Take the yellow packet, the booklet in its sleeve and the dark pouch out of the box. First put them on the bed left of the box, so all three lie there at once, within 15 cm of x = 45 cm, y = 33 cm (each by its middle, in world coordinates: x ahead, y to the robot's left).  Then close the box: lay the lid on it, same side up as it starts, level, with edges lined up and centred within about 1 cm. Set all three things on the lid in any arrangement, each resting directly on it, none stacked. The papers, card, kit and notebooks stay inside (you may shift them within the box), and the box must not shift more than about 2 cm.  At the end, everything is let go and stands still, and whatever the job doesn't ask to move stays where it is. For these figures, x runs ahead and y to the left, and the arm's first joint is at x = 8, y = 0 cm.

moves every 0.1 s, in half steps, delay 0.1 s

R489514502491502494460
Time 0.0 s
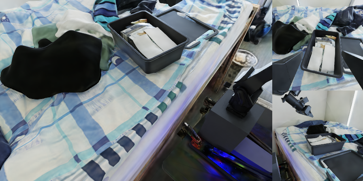C550 R526565409444559558572499570086

R477528501482504490460
R457554501465508480460
R444574504454510474460
R434588504445512468479
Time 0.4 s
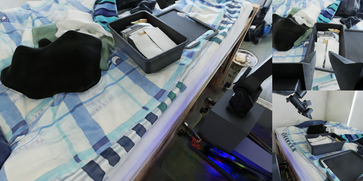C550 R518575409455577546575504566015

R429594505442514465491
R429598505444512466506
R433600506445512468500
R451600510459508473500
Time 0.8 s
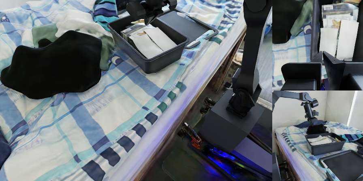C550 R506592410477596518581509558002

R465596511471504475500
R481576510483502482500
R490552508490502490500
R494524507
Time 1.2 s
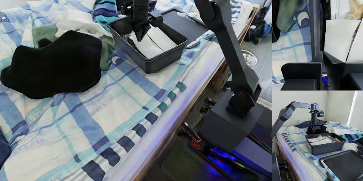C550 R500611412493600499584506553002

R497506503
hold
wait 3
R500518500
R500538500
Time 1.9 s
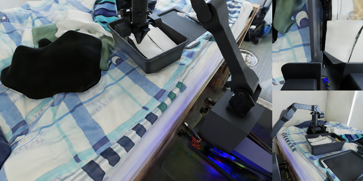C550 R500613413494600499585506553002

R500558500
R500564500
R507556506
R516548510503500497500
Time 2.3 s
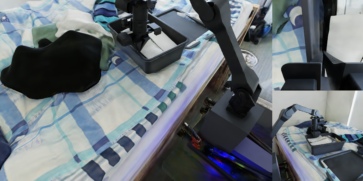C550 R500624413494600498585506553002

R514536509
R509532506503500497500
R502530500
R498528498
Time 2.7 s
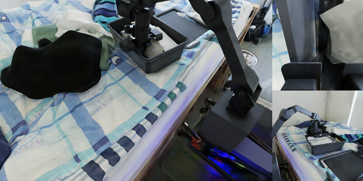C550 R502630414495600500585504553002

R500518498
R500514498
R502512498
R504510499
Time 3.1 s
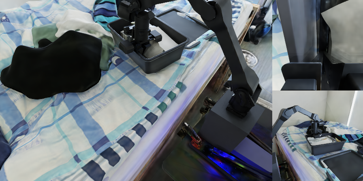C550 R501631414494600501585505553001

R504510499
R504512499
R504510499
R504510499
R502496498498500498510
R502480498498500498510
R502486498498500498521
R504496501500500498514
R503500503500500500519
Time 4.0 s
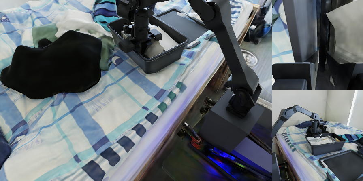C550 R501630413495600500585504553019

R504502501500500500515
R502502500500500500512
R500504500500500500508
R502502500500500500508
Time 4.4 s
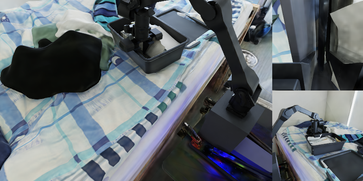C550 R502629414495600501585504553029

R502502500500500500508
R500504498498500500508
R500502500500500500508
R500508500500500500496
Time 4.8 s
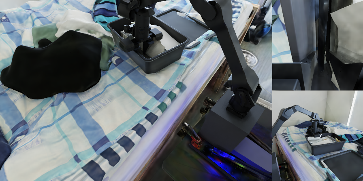C550 R502629414495600501585504553029

R502518500
R502522500
R504524501
R504524499
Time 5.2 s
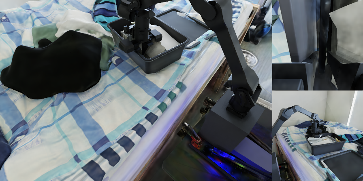C550 R501631414493600501585505553023

R504528499
R506528499
R507526497
R508524502499500496478
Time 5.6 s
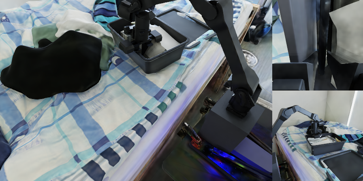C550 R501631414493600502585505553021

R509518498497500495479
R508512502499500496490
R509510498
R507510497
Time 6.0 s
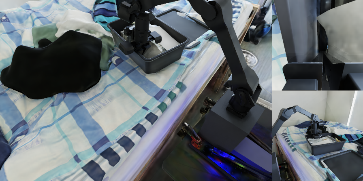C550 R501632414493600502584505553000

R506510499
R506510499
R507510497
R507510497
R507510497
R506508499
R506510499
R506510499
R505510497
R509508498497502495500
R514506501495502493500
R514506503497500495500
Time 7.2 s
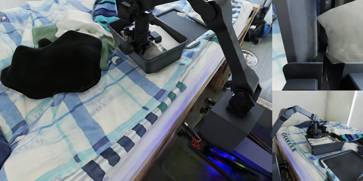C550 R501632414493600501585505553000

R516506503
R512508503
R510508502
R506508499
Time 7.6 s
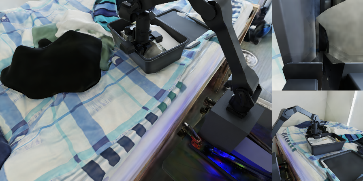C550 R502632414494600500585505553000

R506510499
R508508500
R508508502
R506508499
R506508499
R508508502
R508508500
R508508500
R504494499499502496514
R502480498498502498506
R498486498498500498511
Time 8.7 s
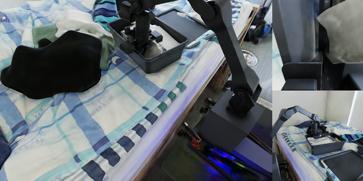C550 R503632414495600500585504553005

R497496497
R496500499500500500519
R500500500500500500511
R500498502502500500505
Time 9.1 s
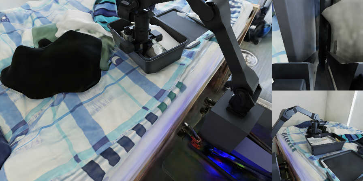C550 R502631413497600499585504553021

hold
hold
hold
R502500500500500500513
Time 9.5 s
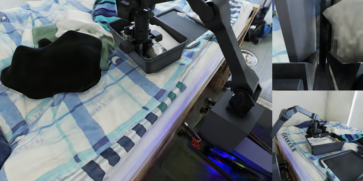C550 R502631413496600499585504553023

R502500502500500500513
R500498500500500500512
R500498500500502500511
R500500500500502500511
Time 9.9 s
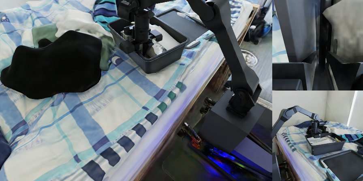C550 R502631413497600499584503554025

R500500500500500500511
R500508500
R500516500
R502520498
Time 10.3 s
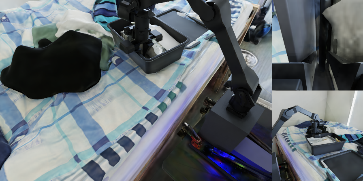C550 R502631413496600500585504553025

R502522500
R502526498498500498496
R504528499
R505528497
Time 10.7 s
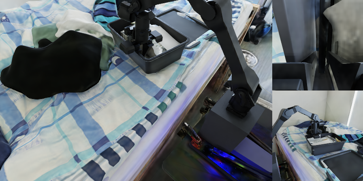C550 R502633414495600501585504553022

R503524497
R505520497
R505518497
R505516495
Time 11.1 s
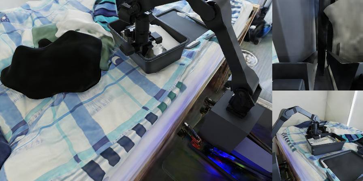C550 R502634414495600501585504553021

R505516495
R505514497
R505514497
R505514497
R505514497
R503502495496500499500
R501488494
R494492491493500505500
R488496489490500510500
R491504492492498509500
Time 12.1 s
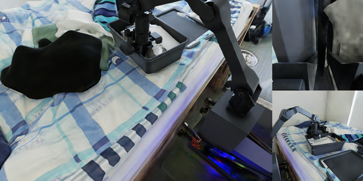C550 R502634414493600498585507552021

R493512492495498505500
R497516493
R499520494
R497520493
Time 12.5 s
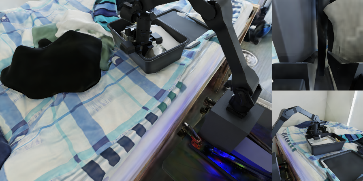C550 R502634413490599497585510552020

R499520494
R500516492
R502516492
R499514494
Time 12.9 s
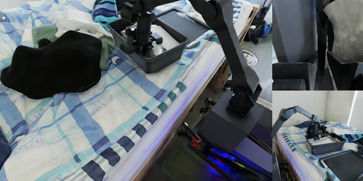C550 R502634414489599497585510552020

R500516492
R500516492
R500514492
R500516492
R500516492
R499514494
R500516492
R500514492
R502498492496500499500
R501484494496498501500
R501482496495498503508
R499482496495498505508
R497488497497500503518
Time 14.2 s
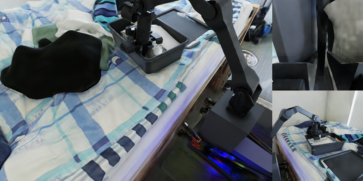C550 R502633413489599495584512552021

R497492497500500502517
R498496498500500502515
R499498496498500502514
R497496497500498502514
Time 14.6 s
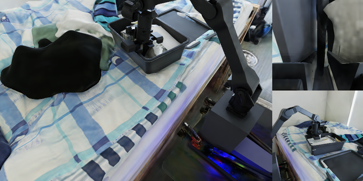C550 R502632413489599494584513552024

R497496497500500502514
R497496497500500502514
R498498498500500500514
R498498498500500500514
R498500500500500500514
R498500500500500500514
R498500500500500500514
R500500498500500500514
R500498500500500500514
R500506500
R500512500
R500518498
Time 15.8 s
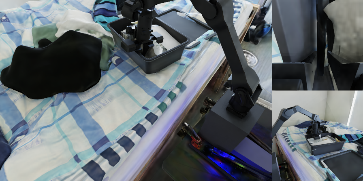C550 R502632413489599494584513552024

R502522498
R502522498
R502526498
R502528498498500498496
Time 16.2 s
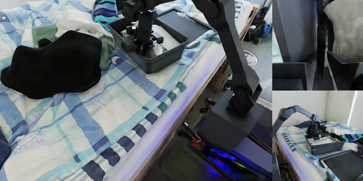C550 R502632413487599495584514552024

R503528497
R500526498
R506520499
R504518499
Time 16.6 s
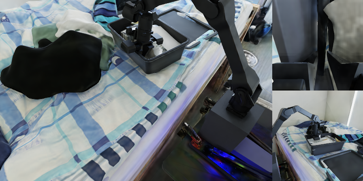C550 R502633413486599495584514552020

R507516497
R506516499
R506516499
R505516497
R506516499
R508514500500500492500
R510514500503500488500
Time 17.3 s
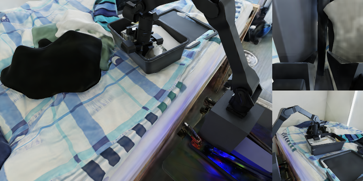C550 R502633413486599495584514552020

R510516502505500487500
R510520502505500485500
R510524502505500487500
R510528502502500490500
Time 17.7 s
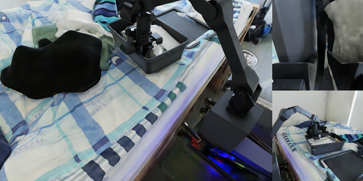C550 R502634413491600499585508553020

R510528500500500492500
R510528500497500493500
R508526500
R509526498497500493500
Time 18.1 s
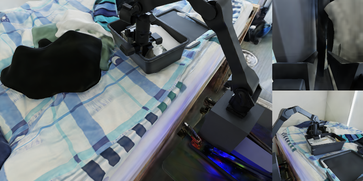C550 R502634413493600500585506553020

R511524498499500494500
R510522500
R509524498497500495500
R509524498497500493500
R511524498497502493500
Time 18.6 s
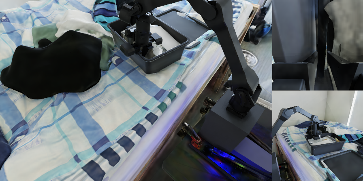C550 R502635414493600501585506553020

R510522500497502493500
R511520498497500493495
R508516500497500495495
R509516498497500495490
R510514500497500493492
R510514500499500494494
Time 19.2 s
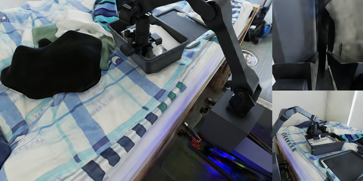C550 R502635413493600500585506553014

R508514500
R509514498
R508514500
R510516500497502495506
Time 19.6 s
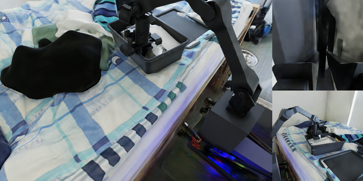C550 R502635413493600500585505553014

R508514500
R508514500
R508514502
R508514500
R509514498
R508514500
R511502496499500496490
R511488494
R509478496499500496494
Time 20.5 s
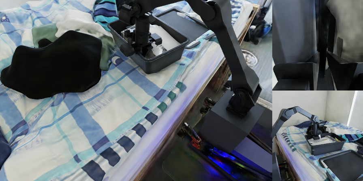C550 R502635413494600500585505553013

R505470495501500496495
R505454497500500498495
R504444501
R503434505
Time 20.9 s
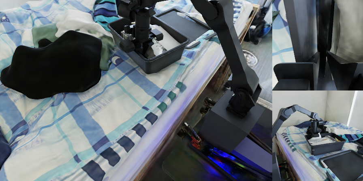C550 R503627411495600499585505553013

R503430503
R503438503
R503448503
R503476505
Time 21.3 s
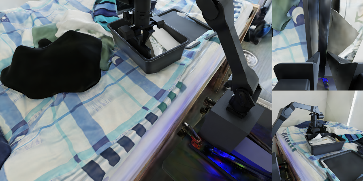C550 R503613411495600499585505553013

R503496505
R503506505
R503506503
R503504505
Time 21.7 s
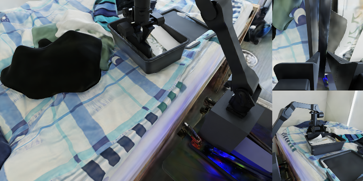C550 R503611411495600499585505553013

R503504505
R502504502
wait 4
R500480500503500503490
R498460498509500506490
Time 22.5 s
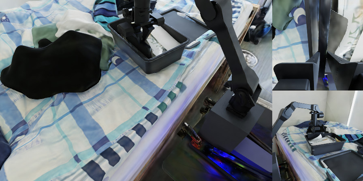C550 R503611411496600499585504553013

R496432491514500513490
R492414482517498516490
R484436450510492512490
R476468419503488505490
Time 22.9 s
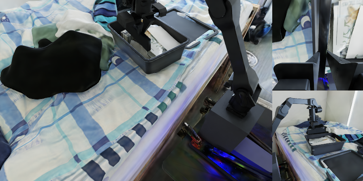C550 R502598409488599507584506554013

R472498390495484497490
R469506375493482496490
R470516371491480496490
R470526373491482496490
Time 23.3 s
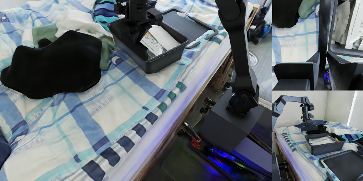C550 R497597387489599504577506563013

R477548399493486496490
R486570423495490497490
R495590456497496497490
R498598471
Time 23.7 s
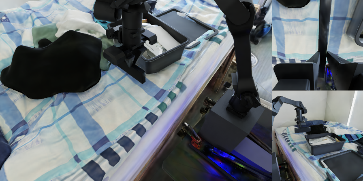C550 R493611368492600498571507570013

R502598482500500498490
R501594484
R503570488
R501548494
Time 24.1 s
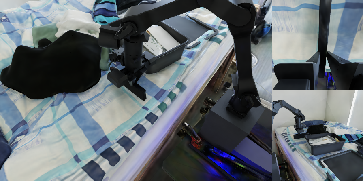C550 R494627365493600498572506570012

R498532498
R498528498
R498516498
R500506498
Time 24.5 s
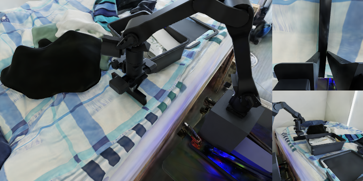C550 R494633365493600498572506570012

R500504500
R500504500
R500504498
R500504498
R500504498
R500504498
R500502498498500498528
R500502498498500500528
R498502500498500500523
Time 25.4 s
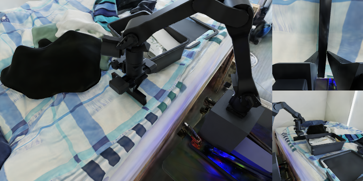C550 R494633365493600498572506569028

R500500498
hold
hold
hold
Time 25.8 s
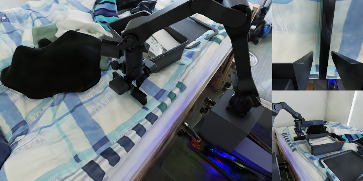C550 R494634365494600498572506569040

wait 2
R498478500
R500456500
R499428514503512505540
R502414527505524507540
R505416552507550514531
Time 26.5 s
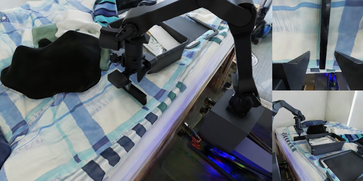C550 R494624366492600499575507566065

R511422572510572519510
R513428585512586521500
R512428588512588521500
R505444599510586522500
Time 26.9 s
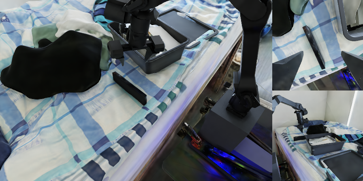C550 R495607382482597515597515516085

R501460613507586524500
R491492627501580525500
R482518633497572524500
R477532634495566523500
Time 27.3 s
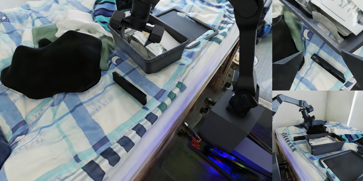C550 R495603403480594528591528468085

R476534632495566523500
R477532628495564523500
R476532622493560521500
R482524592496544518500
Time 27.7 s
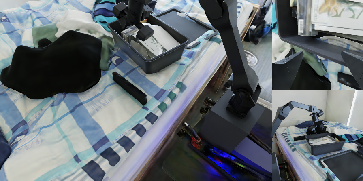C550 R489611433480592534558539429085

R488516565497530512500
R494510529499514506500
R498502510
hold
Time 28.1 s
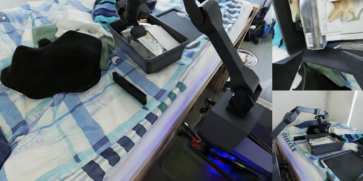C550 R488614441480591536546541421085

hold
hold
hold
R489516512503496503500
R481534523507494506500
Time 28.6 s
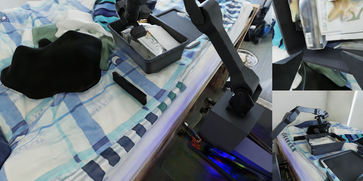C550 R487615441479591536546542422085

R476550528505494505500
R480556526
R486550526
R493542525
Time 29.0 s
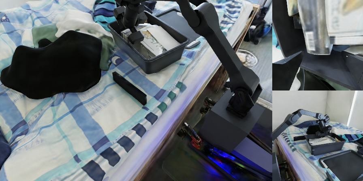C550 R484625446476590538547544424085

R495536523
R499532522
R499520512502500502460
R499508504502500500460
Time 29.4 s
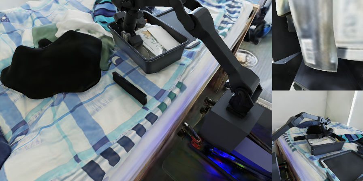C550 R483630450475589538547545424071

R502506502500500500460
R502506500500500500460
R502508500500500498460
R502510500498500498460
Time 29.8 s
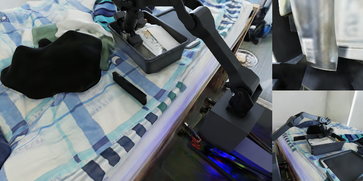C550 R483630450474588539547547425058

R502508498
R502510498
R502510500
R502508500
R502508498
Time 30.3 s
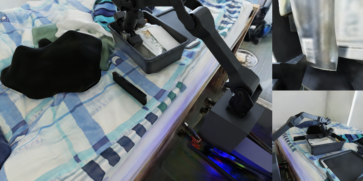C550 R483630450475589539547546425058

R502508498
R502508500
R502510500
R502508500
R505486497
R506466493502500500490
R506440489503500503490
R509420488505500505460
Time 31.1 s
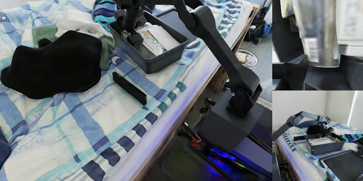C550 R483626449475589538547546425051

R510396480507500508460
R512378474510502510460
R507378450509498508460
R501386431505494505490
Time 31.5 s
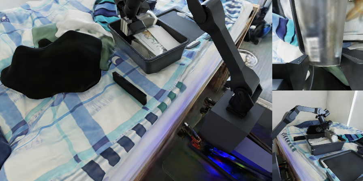C550 R485603444470585543544553427050

R494410403500482500490
R491430388497474497490
R497462372494456489490
R500484365494440482490
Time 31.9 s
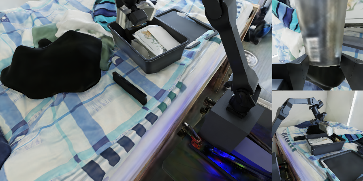C550 R484588422464587535558550436050

R503498364494430480490
R505500364494426480490
R505502362492426480490
R505502362492426480490
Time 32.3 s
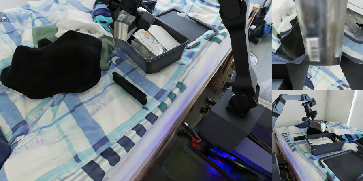C550 R484587398464592515585539466050

R501510363496428483490
R496514366499430484490
R489532371505432487490
R484542374508434490490
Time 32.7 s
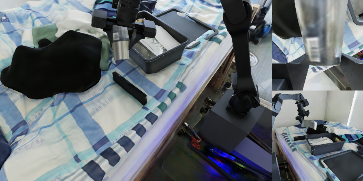C550 R484590367474596494595526517050

R479556377510436492490
R479558379512438492490
R481568400509450494490
R486578421507460495490
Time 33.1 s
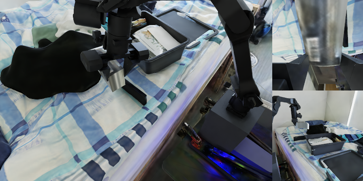C550 R481600345482598491583520552050

R491590455505478497490
R497594477502492498490
R500576492
R498554498
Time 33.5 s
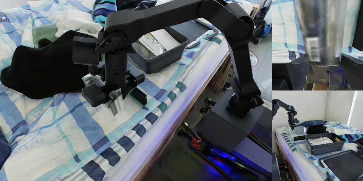C550 R480618337485598491575517564050

R498534498
R500528498
R500516500
R500504500
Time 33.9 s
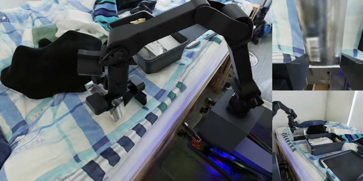C550 R480625336485598491575517564050

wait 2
R500504502
R498508500
R500508500
R500506502
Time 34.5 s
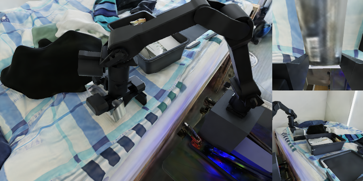C550 R480626336484598491575518564050

R500504502500500500529
R500504500500500500529
R502504500500500500528
R500502500500500500507
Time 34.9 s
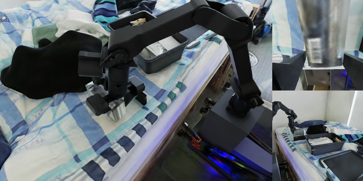C550 R480627337484598491575518564080

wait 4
R502500500
R502496500
R500496500
hold
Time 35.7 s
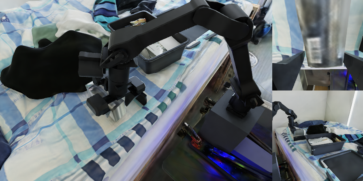C550 R480626337484598491575517564078

hold
hold
R503478503
R507458504
R511430506
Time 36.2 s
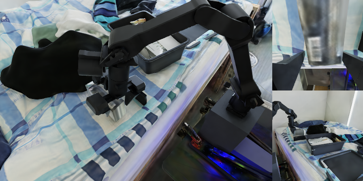C550 R480624337484598492575517564078

R514414509
R517418534505498503500
R520436558511498504500
R523456593517496506500
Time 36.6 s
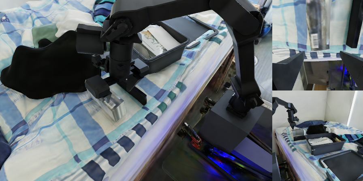C550 R484608343483598494574517565078

R526466618523494509500
R528472629525494509500
R528474629525494509500
R528472629525494509500
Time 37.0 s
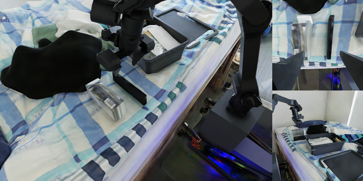C550 R489601367476597508570511570078

R527472631525494509500
R529478631525498507500
R529484631523500507500
R527494633521504507500
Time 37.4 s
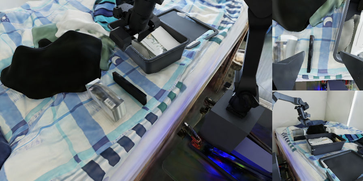C550 R494597393470593523568503573078

R527500634521508507500
R525512630520514504500
R525522630520516502500
R523530630518520502500
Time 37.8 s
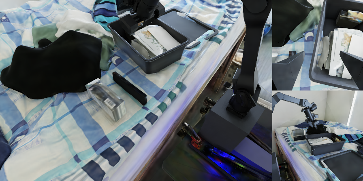C550 R499598416469588536573498568078

R524534628518522502500
R523534630518524504500
R523534630516524503500
R521532623516522501500
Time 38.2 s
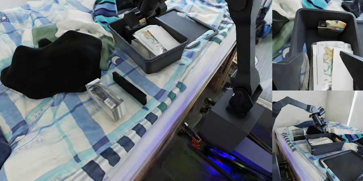C550 R504606446475582552584491554078

R522534617516522501500
R514524587512516503500
R511516564508510502500
R504508529
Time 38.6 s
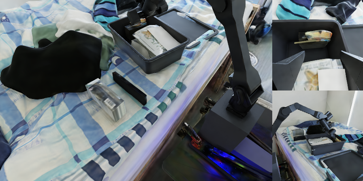C550 R508612464481577561590488543078

R502504509
hold
hold
hold
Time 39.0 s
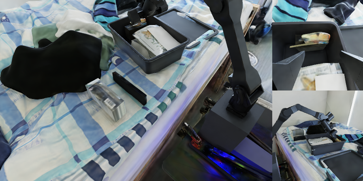C550 R508612465481576562590487542078

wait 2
R493504515
R485508530
R486522538
R488534538
R489540534
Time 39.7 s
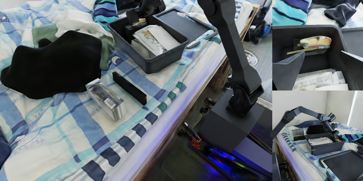C550 R506615471481576562590488542078

R489540534
R491538535
R491540533
R492534529
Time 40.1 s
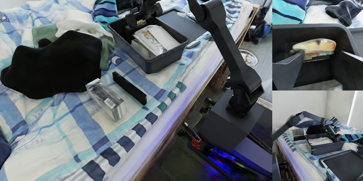C550 R503623477481576562590488542078

R492530527
R493518515500498500460
R499514504500498500460
R504510499498500498460
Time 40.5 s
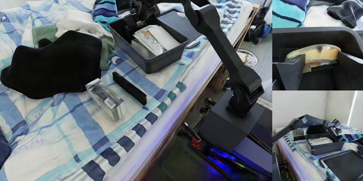C550 R501626482479575563589488543044

R504510499498500498460
R504510501498500498461
R504510499498502498461
R502506500498502500461
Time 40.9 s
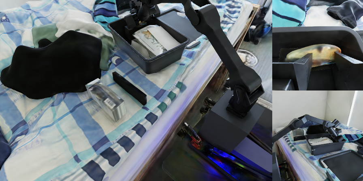C550 R501626481479575563589488544040

R502508500
R502506500
R504508501
R504508501
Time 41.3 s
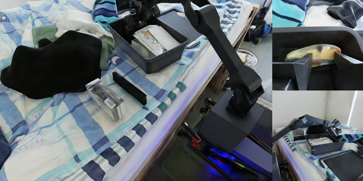C550 R501626481480576562589488544040

R504506501
R504506501
R504508499
R504506501
R504510501
R504506501
R506486493
R510470484
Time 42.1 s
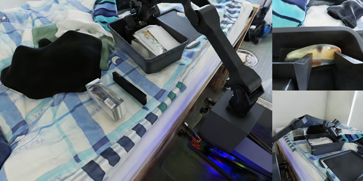C550 R502626481480576562589488543040

R510442473
R507416469504500501490
R502386460505500503490
R502376451
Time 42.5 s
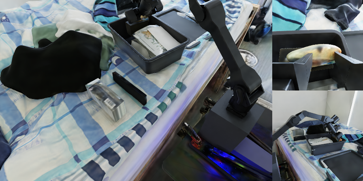C550 R504615476481576562589487543039

R490392432502494502490
R474410419503488503490
R454450398502478500490
R441478383500472500490
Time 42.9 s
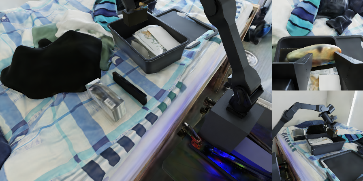C550 R501595462477575562587487548039

R436490378498470500490
R432492377498470500490
R434488378500470500490
R436490378500470502490
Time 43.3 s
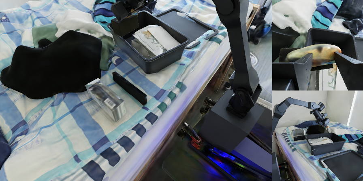C550 R486593435464576554574488566039

R436490378500470502490
R434490378500470500490
R434490378500470500490
R435492376498470500490
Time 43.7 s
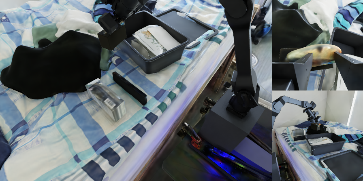C550 R473591410454576545558488580039

R438494376500470500490
R439496374500468502490
R441500375500466502490
R441502373498466500490
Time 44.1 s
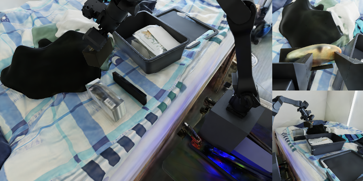C550 R462591386445576534540488591039

R443502373500464500490
R443504373500464502490
R443506373500464502490
R446506372500464502490
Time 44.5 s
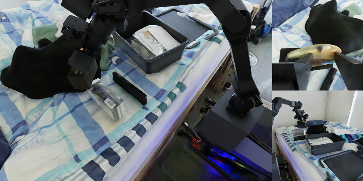C550 R450593360439577519516489598039

R453520386500468502490
R458536399500472500490
R472568439500484500490
R484588468500492502490
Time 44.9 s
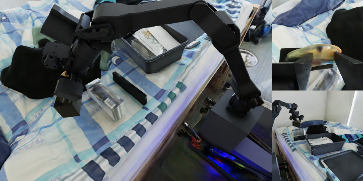C550 R443601340436577506497490599039

R493602486
R497598493
R499572496
R497550497
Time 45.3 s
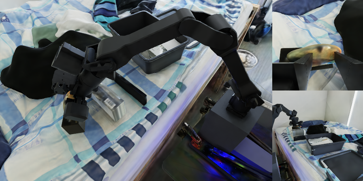C550 R443619339436577506496490599039

R497530497
R498526498
R500514498
hold
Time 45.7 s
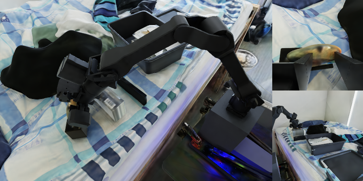C550 R442625339435576505496490599039

hold
hold
R500500498500500500526
R500498500500500500526
R500496500500500500524
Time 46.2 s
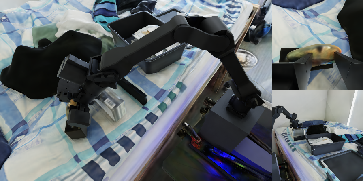C550 R442625339435576506497489599059

R498494498
R498494500
R500496500
hold
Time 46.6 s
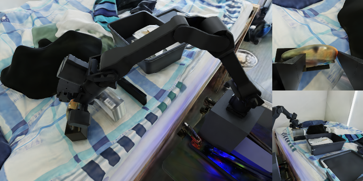C550 R442625339436576506496489599064

hold
hold
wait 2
R505478497
R511458498
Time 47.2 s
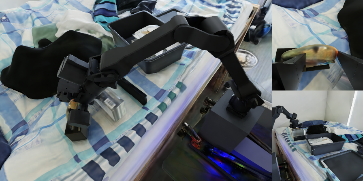C550 R443624339436577506496489599064

R519424498
R525402497
R543404511494510499467
R555420522490522498467
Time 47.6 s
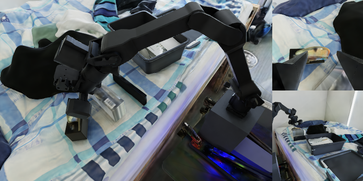C550 R447609339436576506497490599057

R581456550479548493481
R599482572469568491500
R609494583463578492500
R611494585463582492500
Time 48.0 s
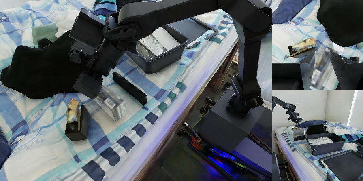C550 R463600349443581515532505595030

R611492583461582492500
R612492581461582492500
R612494581465578492500
R611494583469574493500
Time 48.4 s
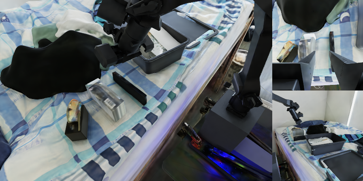C550 R485598367459589523579521558030

R608498587473566494500
R608498588476562497500
R606502586482558498500
R606502588484556499500
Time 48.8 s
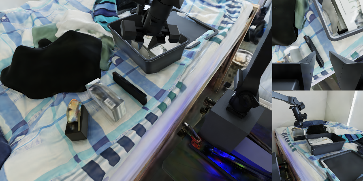C550 R507597384473594522596525513030

R604504590488552499500
R603506592490548498500
R601506591492548498500
R601506591492548498500
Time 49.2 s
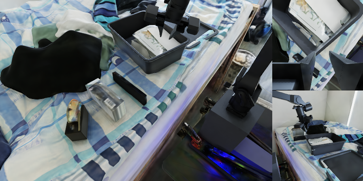C550 R528598402482596522594523476030

R603508594492550500500
R603508592490550500500
R603508592490548500500
R601506591492548498500
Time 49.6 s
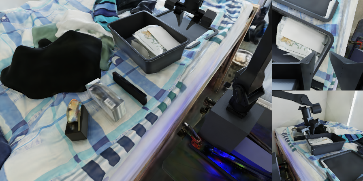C550 R548599421491597521581520444030

R597516590492546498500
R592526587492544498500
R566562563494532499500
R540594541496522499500
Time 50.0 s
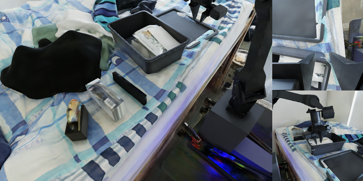C550 R569606439498599517558515420030

R507616516498510500500
R493622505
R486596497
R492568498
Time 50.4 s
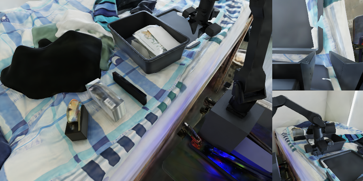C550 R569626441499599516554514417030

R496530501
R500510502
R500500502
hold
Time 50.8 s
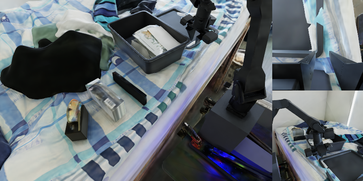C550 R568632441499599516554514417030

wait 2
R505514507
R505530513
R505536513
R502534509
R501530506
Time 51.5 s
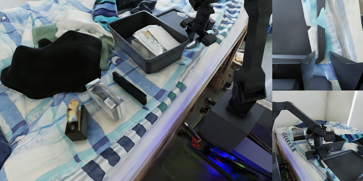C550 R569638443499599516554514417030

R499530506
R499520504500500500470
R500508500500500500470
R500500500500500500482
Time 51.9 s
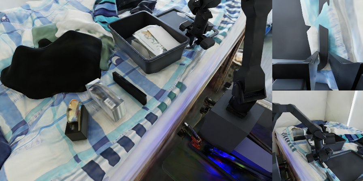C550 R569642444499599517554515417018

R500502498498500500484
R500502498500500500484
R500500500500500500484
hold
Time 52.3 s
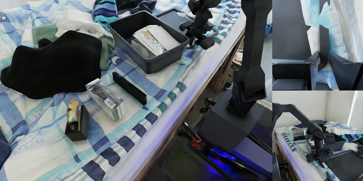C550 R569642444499599517554515417017

hold
hold
hold
R494482501494502511490
R488466499488504520490
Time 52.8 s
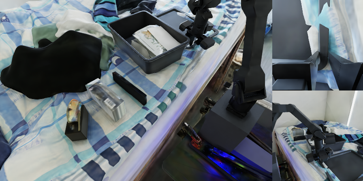C550 R569642444498599516554515417017

R489442504482506529490
R493436505479504530490
R502424509478504534490
R510422508476504536490
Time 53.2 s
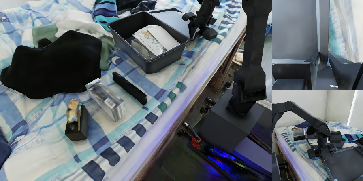C550 R567631445480598504548514413017

R489432494482510525490
R467444473485516513490
R448460458487520501490
R443464453490524498490
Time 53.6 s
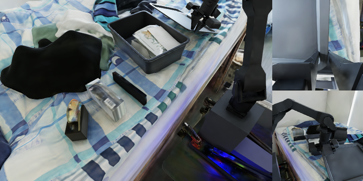C550 R564619443466594495539509408017

R438470446489526496490
R438470448489524496490
R439468450491522496490
R437468452490522498490
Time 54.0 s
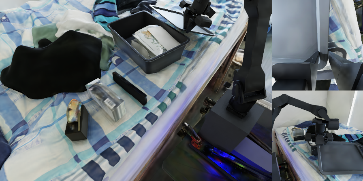C550 R550611432469595493522500402017

R432470457492516500490
R428474462494512501490
R426480464502504492490
R424486463509500488490
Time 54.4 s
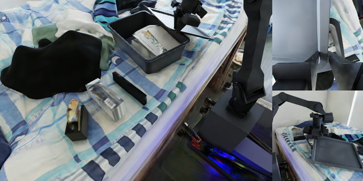C550 R538607424469595492513496401016

R423498459516490483490
R427506458519484479490
R439520450523474478490
R448528448525468479490
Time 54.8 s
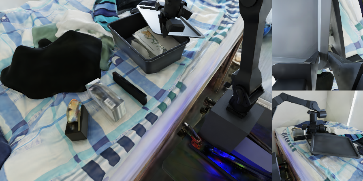C550 R523608415485599502523506403016

R457528444520460484490
R461520445516458491490
R469510453509466496490
R474508460507474497490
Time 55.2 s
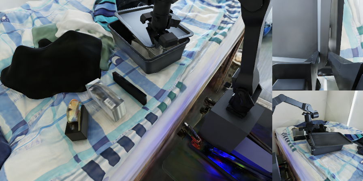C550 R516612405491599510546513412016

R484500478504486501490
R495500493
hold
hold
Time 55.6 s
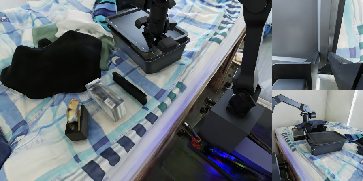C550 R513613401490599511554514417016

hold
R504500489
R511500478
R514504472500498498490
R514506474
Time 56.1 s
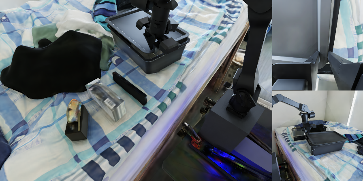C550 R515613398490599511554515417016

R510510482503500497490
R506516489503500495490
R503512497
R500504500
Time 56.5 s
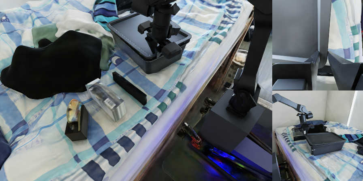C550 R517615395493599513555515418016

hold
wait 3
R500500500500500500515
R500498500500500500515
R500498500500500500514
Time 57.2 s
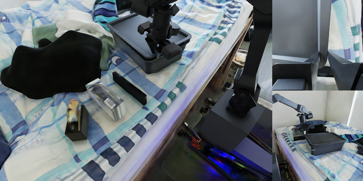C550 R516615395493599513555515418024

R500498500
hold
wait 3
R498478498
R497458495
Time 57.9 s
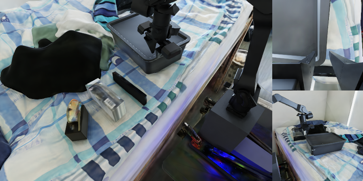C550 R516614395493599513555515418030

R490442488503490503500
R486440479506478501500
R470458469516452503540
R463478461522432503540
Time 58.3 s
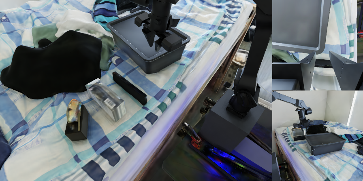C550 R513603391489598516567519428044

R458490456524420501531
R456490458526416502509
R456490456528414504500
R454492455528414504500
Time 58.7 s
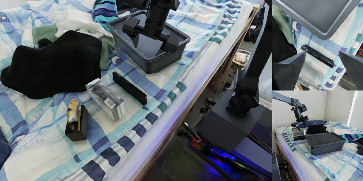C550 R505601383478595522592528473074

R451494451528414504500
R446496448528416502500
R439500440532416503500
R432504436534416503500
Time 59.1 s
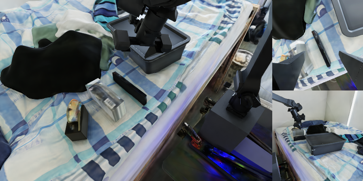C550 R493600371460589520586529542074

R421512428536418506500
R414516422538418506500
R405520416540420506500
R402524414541424507500
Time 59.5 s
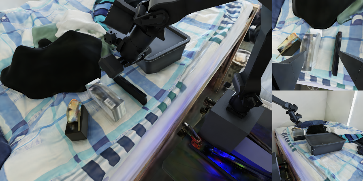C550 R477604356446583514546516587074

R403526416541430509500
R407526419539434508500
R429518440529450506500
R450512459520466504500
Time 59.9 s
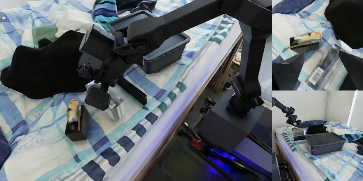C550 R461609341437578508506495600074

R476506480508486502500
R493502494
hold
hold
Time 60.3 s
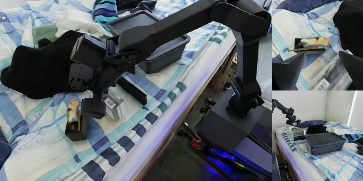C550 R456610338436577505496490599074

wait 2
R491514492501508496500
R487530485502518492500
R475540491501514494500
R467544501501506496500
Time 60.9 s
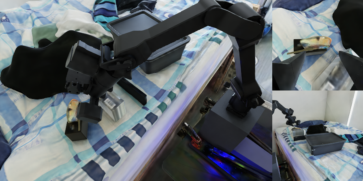C550 R454614336439578510503489599074

R463546511
R463544509
R466540505
R468536505
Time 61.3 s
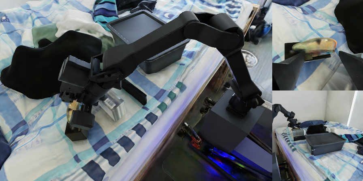C550 R447624337440579512504488599074

R481520504500500500460
R495510503500500500460
R502506500500500498460
R504508499500498498460
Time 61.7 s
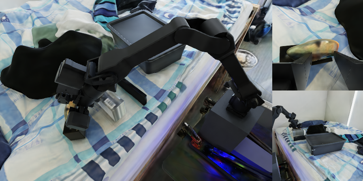C550 R444625338439578512505489599042

R502508498500498498460
R502510498500500498460
R502504500500500498460
R502506498
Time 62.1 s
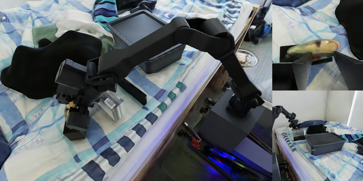C550 R444625338439578512505489599042

R502506498
R502506500
R502504498
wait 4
R502480502
R502458500
R500416502
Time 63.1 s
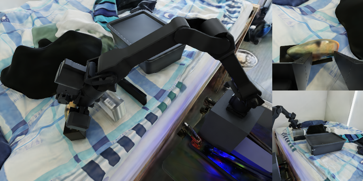C550 R445624338441580512504488599042

R497376503
R500360510
R503362517499502504490
R518398549499510504490
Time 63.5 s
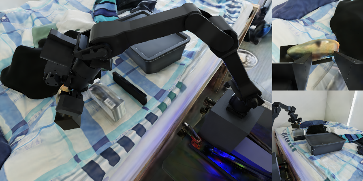C550 R445600339440580511504489599042

R533434577502518502490
R543472607502524502490
R551486623501528504490
R555490634501530506490
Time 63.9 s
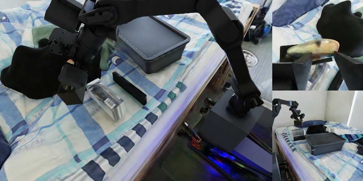C550 R451593355442579519515488598042

R554492632501530504490
R554492630501530504490
R556492629501532504490
R558492629501532504490
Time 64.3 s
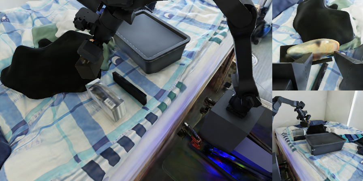C550 R462592381445578531536488593042

R560494629502532502490
R561494627502532502490
R563494628502534502490
R567494627502536502490
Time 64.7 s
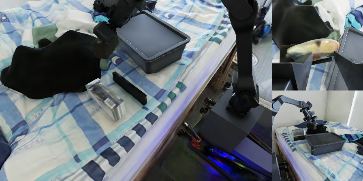C550 R475593410454577544558488581041

R567494627502538502490
R569496625502538502490
R569496627502538500490
R568494623502536500490
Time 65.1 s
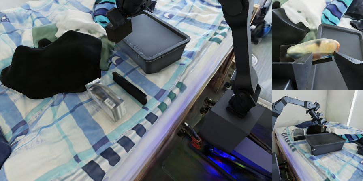C550 R487593432465577553574488566041

R570496623502536500490
R560506613503530503490
R552520603502526502490
R532528570502514500490
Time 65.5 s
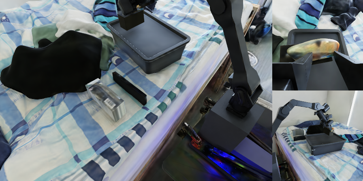C550 R500596456479577560587487547041

R517530545
R504528519
R502524509
R500510502
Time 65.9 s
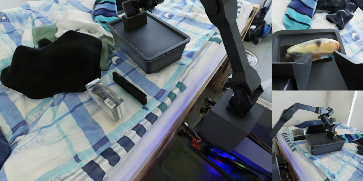C550 R502602463481576561589487544041

R502504500
hold
hold
R502500500500500500523
R502498500500500500523
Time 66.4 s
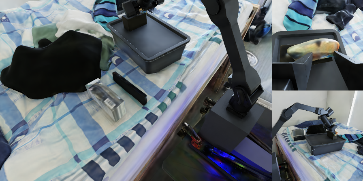C550 R502602463480576562589488544041

R502496500500500500522
R500492500
R498494500
R500496502
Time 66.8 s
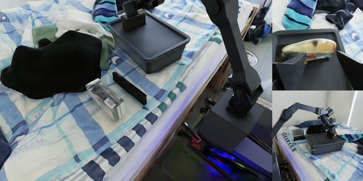C550 R503603463481576562589487543064

R500496502
R500496500
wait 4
R503480488
R507462475
R512442455
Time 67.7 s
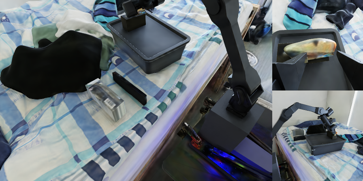C550 R503601462480576561589487544064

R513430439498498500500
R498458414492492498516
R486484393488486497516
R475508376484480497507
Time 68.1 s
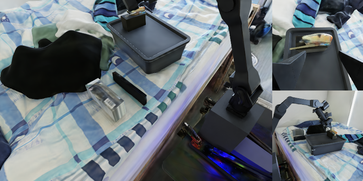C550 R504590448479578559587488548077

R473514366482478496500
R472514363482478496500
R472514363483478494500
R472514363482480496500
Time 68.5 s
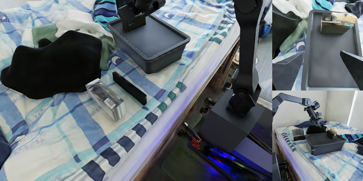C550 R498593421474585545579492561080

R470516363480480496500
R466516364483484494500
R463518365483488494500
R458520370485496495500
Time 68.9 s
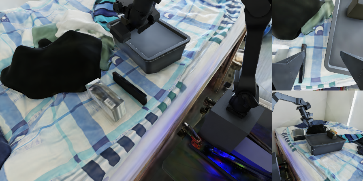C550 R491596390472592529569498572080

R454524370485500493500
R447524374488506491500
R443526375488510489500
R443526384490514490500
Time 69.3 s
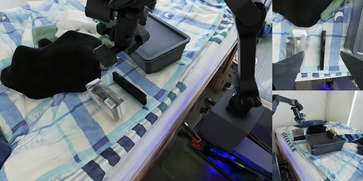C550 R482601368478595522571500571080

R444526388490514490500
R456520417493512492500
R469512442495510497500
R485504474
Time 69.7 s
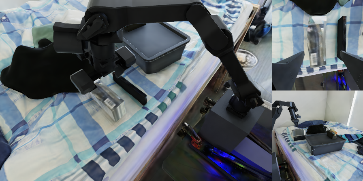C550 R473606348486597519576498565080

R495500493
hold
hold
hold
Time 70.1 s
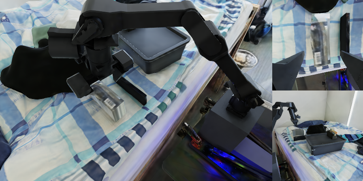C550 R472607346487598518578499563080

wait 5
R497516503
R494532507
R494550511500498498500
R491558514
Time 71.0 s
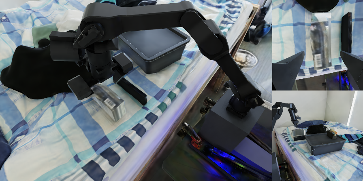C550 R471612347487598518578498563080

R491562512
R491562514
R493552513500500498500
R494546511
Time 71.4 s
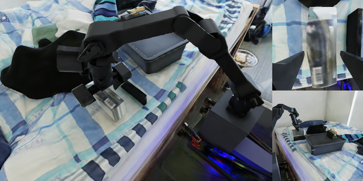C550 R469624350488598518577498564080

R497524505500500500460
R500508502502500500460
R500500500500500500460
R500498500500500500460
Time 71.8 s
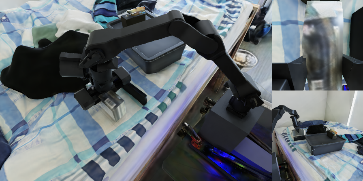C550 R469627350488598518577497564046

R500500500500500500460
R500500500500500500460
R500500500500500500460
hold
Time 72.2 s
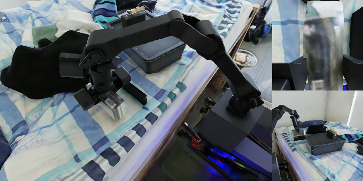C550 R469627350488598518577497564046

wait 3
R500476502501500504490
R499454504500500508490
R498412508501500515490
R500380510502500521490
R509370524501500523490
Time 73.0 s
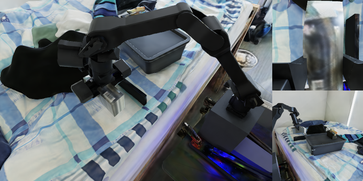C550 R469615351482596519577502564046

R519372537502502521490
R543412568502504511490
R564444593
R579482611499504496490
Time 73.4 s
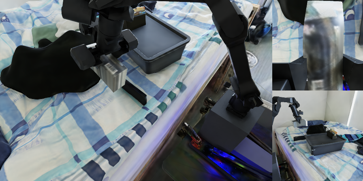C550 R474593361471594520577511563046

R582496616498506491490
R582500616500508492490
R582500616500506492490
R584500614500506492490
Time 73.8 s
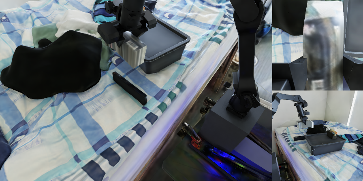C550 R492592388477595521581507559046

R584500614498506491490
R584500614498506491490
R584500616500506492490
R582500614500506492490
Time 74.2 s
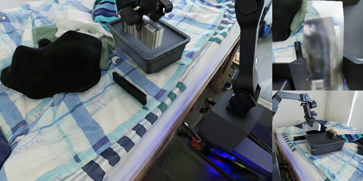C550 R507591408482596520583504556046

R580500613498506491490
R571516599499504494490
R562534585
R544544554
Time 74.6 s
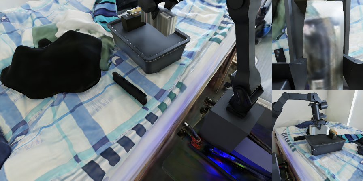C550 R523595431488597520585500553046

R529544535
R513538517
R505532507
R502516500
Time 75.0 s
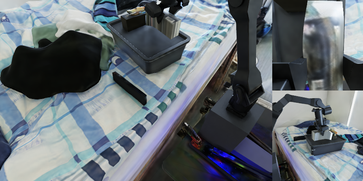C550 R527602436488597520585500553046

R500504500
hold
hold
hold
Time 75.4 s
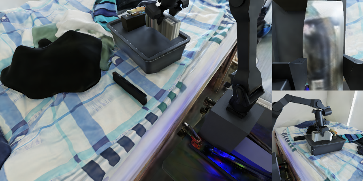C550 R527603436487597520585500553046

hold
R500506500
R500512500
R500510498
R500504498
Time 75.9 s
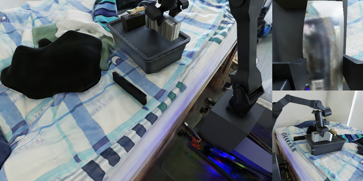C550 R527604436487597520585500553046

R500502498498500500530
R500502500498500500530
R500502500500500500529
R498502500500500500508
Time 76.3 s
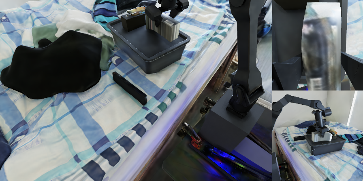C550 R527604436487597520585501553072

hold
hold
hold
hold
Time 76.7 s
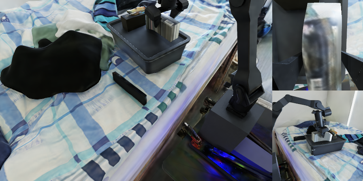C550 R527604436487597520585501553075

R502498500
R500496500
hold
hold
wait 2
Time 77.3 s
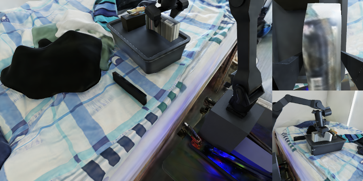C550 R527604436487597519585501553075

R503478495
R506456489
R504436480
R502428474
R479458446498496498475
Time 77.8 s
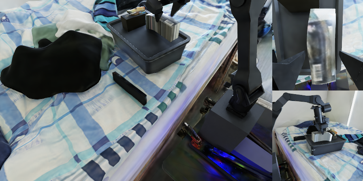C550 R528593432487597519585501553075

R457490421497494497475
R436512398495490497489
R428514386495490497509
R425512380497490497500
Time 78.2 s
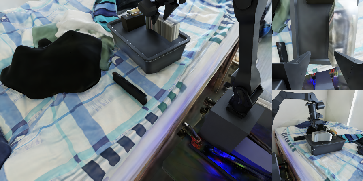C550 R519593417488598516582500557051

R424514377497490497500
R423516379495490497500
R423518379495490497500
R427532384495490497500
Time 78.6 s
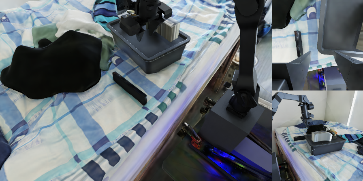C550 R504595392490599513578500563049

R430546387497490497500
R447576413498494498500
R462600437
R478590460
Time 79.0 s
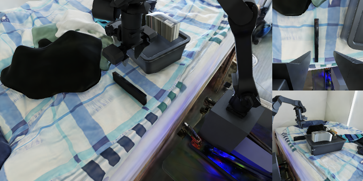C550 R491610371492599510574499567049

R487564475
R492528490
R498510498
hold
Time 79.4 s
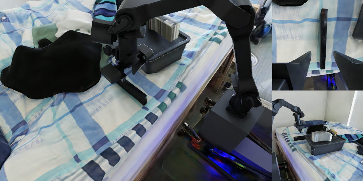C550 R489618367492599511574499567049

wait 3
R509518496502502498500
R518538494503504495500
R519560496506504493500
R515572499505502495500
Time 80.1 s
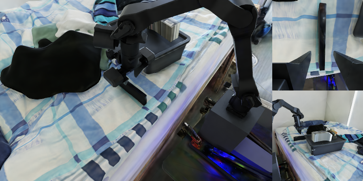C550 R492623367494599512575496566049

R505568505
R500558508
R499530506500500500460
R500512500498500500460
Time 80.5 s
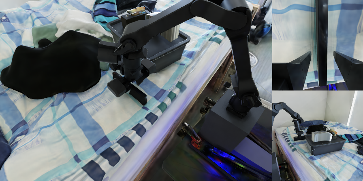C550 R493636368495599514576494565035

R498500500500500500465
R500498500500500500483
R500498500500500500486
R500500500500500500487
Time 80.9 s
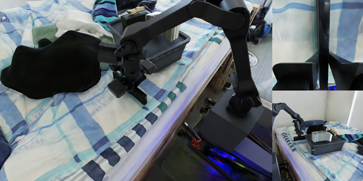C550 R493636368496599514576494565014

R500500500500500500487
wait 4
R498478500
R498456502
R497416503
R499388506
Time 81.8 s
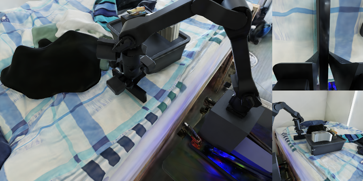C550 R492630368496599514576494565014

R498368510
R499368512
R505398542500504500490
R512432570500506500490
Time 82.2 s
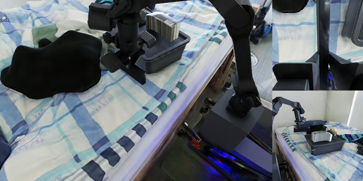C550 R492602372495599514576495565014

R521478605500510500490
R525506622500512500490
R528522635498514498490
R527520634500514498490
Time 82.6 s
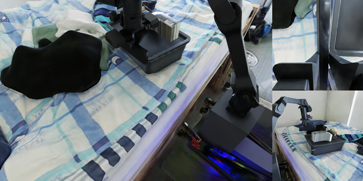C550 R496602396497599514581494558014

R526526618500512500490
R525534602500510500490
R518542561
R512544531
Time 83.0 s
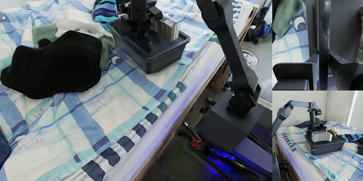C550 R502608416499599514585494552014

R505540507
R503532503
R502516500
R502508500
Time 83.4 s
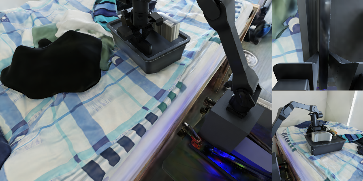C550 R502613416497599514585495552014

R502506500
R500506498
R502508498
R502506500
R502506500
R500506498
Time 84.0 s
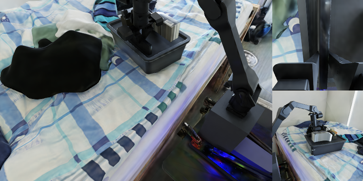C550 R502613416497599515585495552014

R500506498498502500527
R502508500498502500527
R502506500498500498523
hold
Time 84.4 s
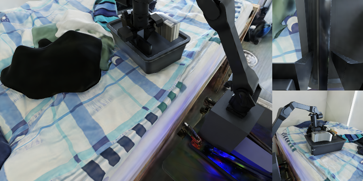C550 R502615417498599514585494552039

hold
hold
hold
R501478496
R502454492
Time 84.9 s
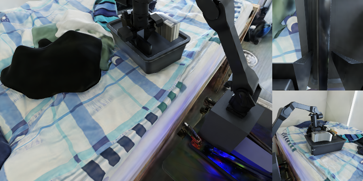C550 R502614417498599514585494552040

R498432471502500502500
R496424450
R489436410503500507500
R487452381503500507500
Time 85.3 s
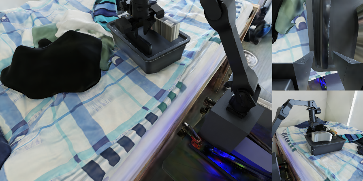C550 R502599407496599515585495552040

R483462370503500507500
R484464372503500507500
R490472402503500507500
R492482431
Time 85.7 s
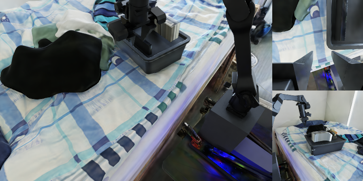C550 R498592381491598517585499552040

R496492471
R500498492
R500498500
hold
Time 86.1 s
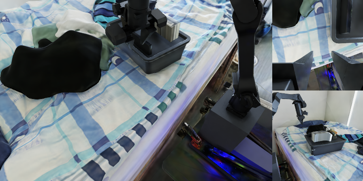C550 R498591378491598517586499552040

hold
hold
hold
hold
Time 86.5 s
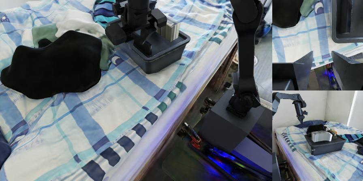C550 R498591378491598517585499552040

hold
hold
hold
hold
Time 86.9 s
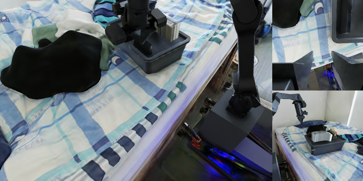C550 R498591378491598517585499552040

hold
hold
hold
hold
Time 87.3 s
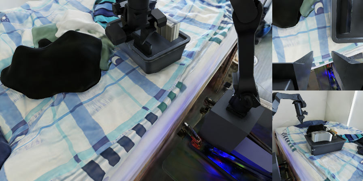C550 R498591378491598517585499552040

hold
hold
hold
hold
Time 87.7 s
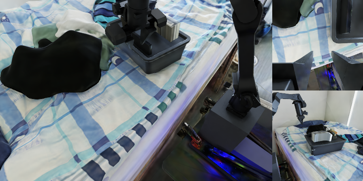C550 R498591378491598517585499552040

done
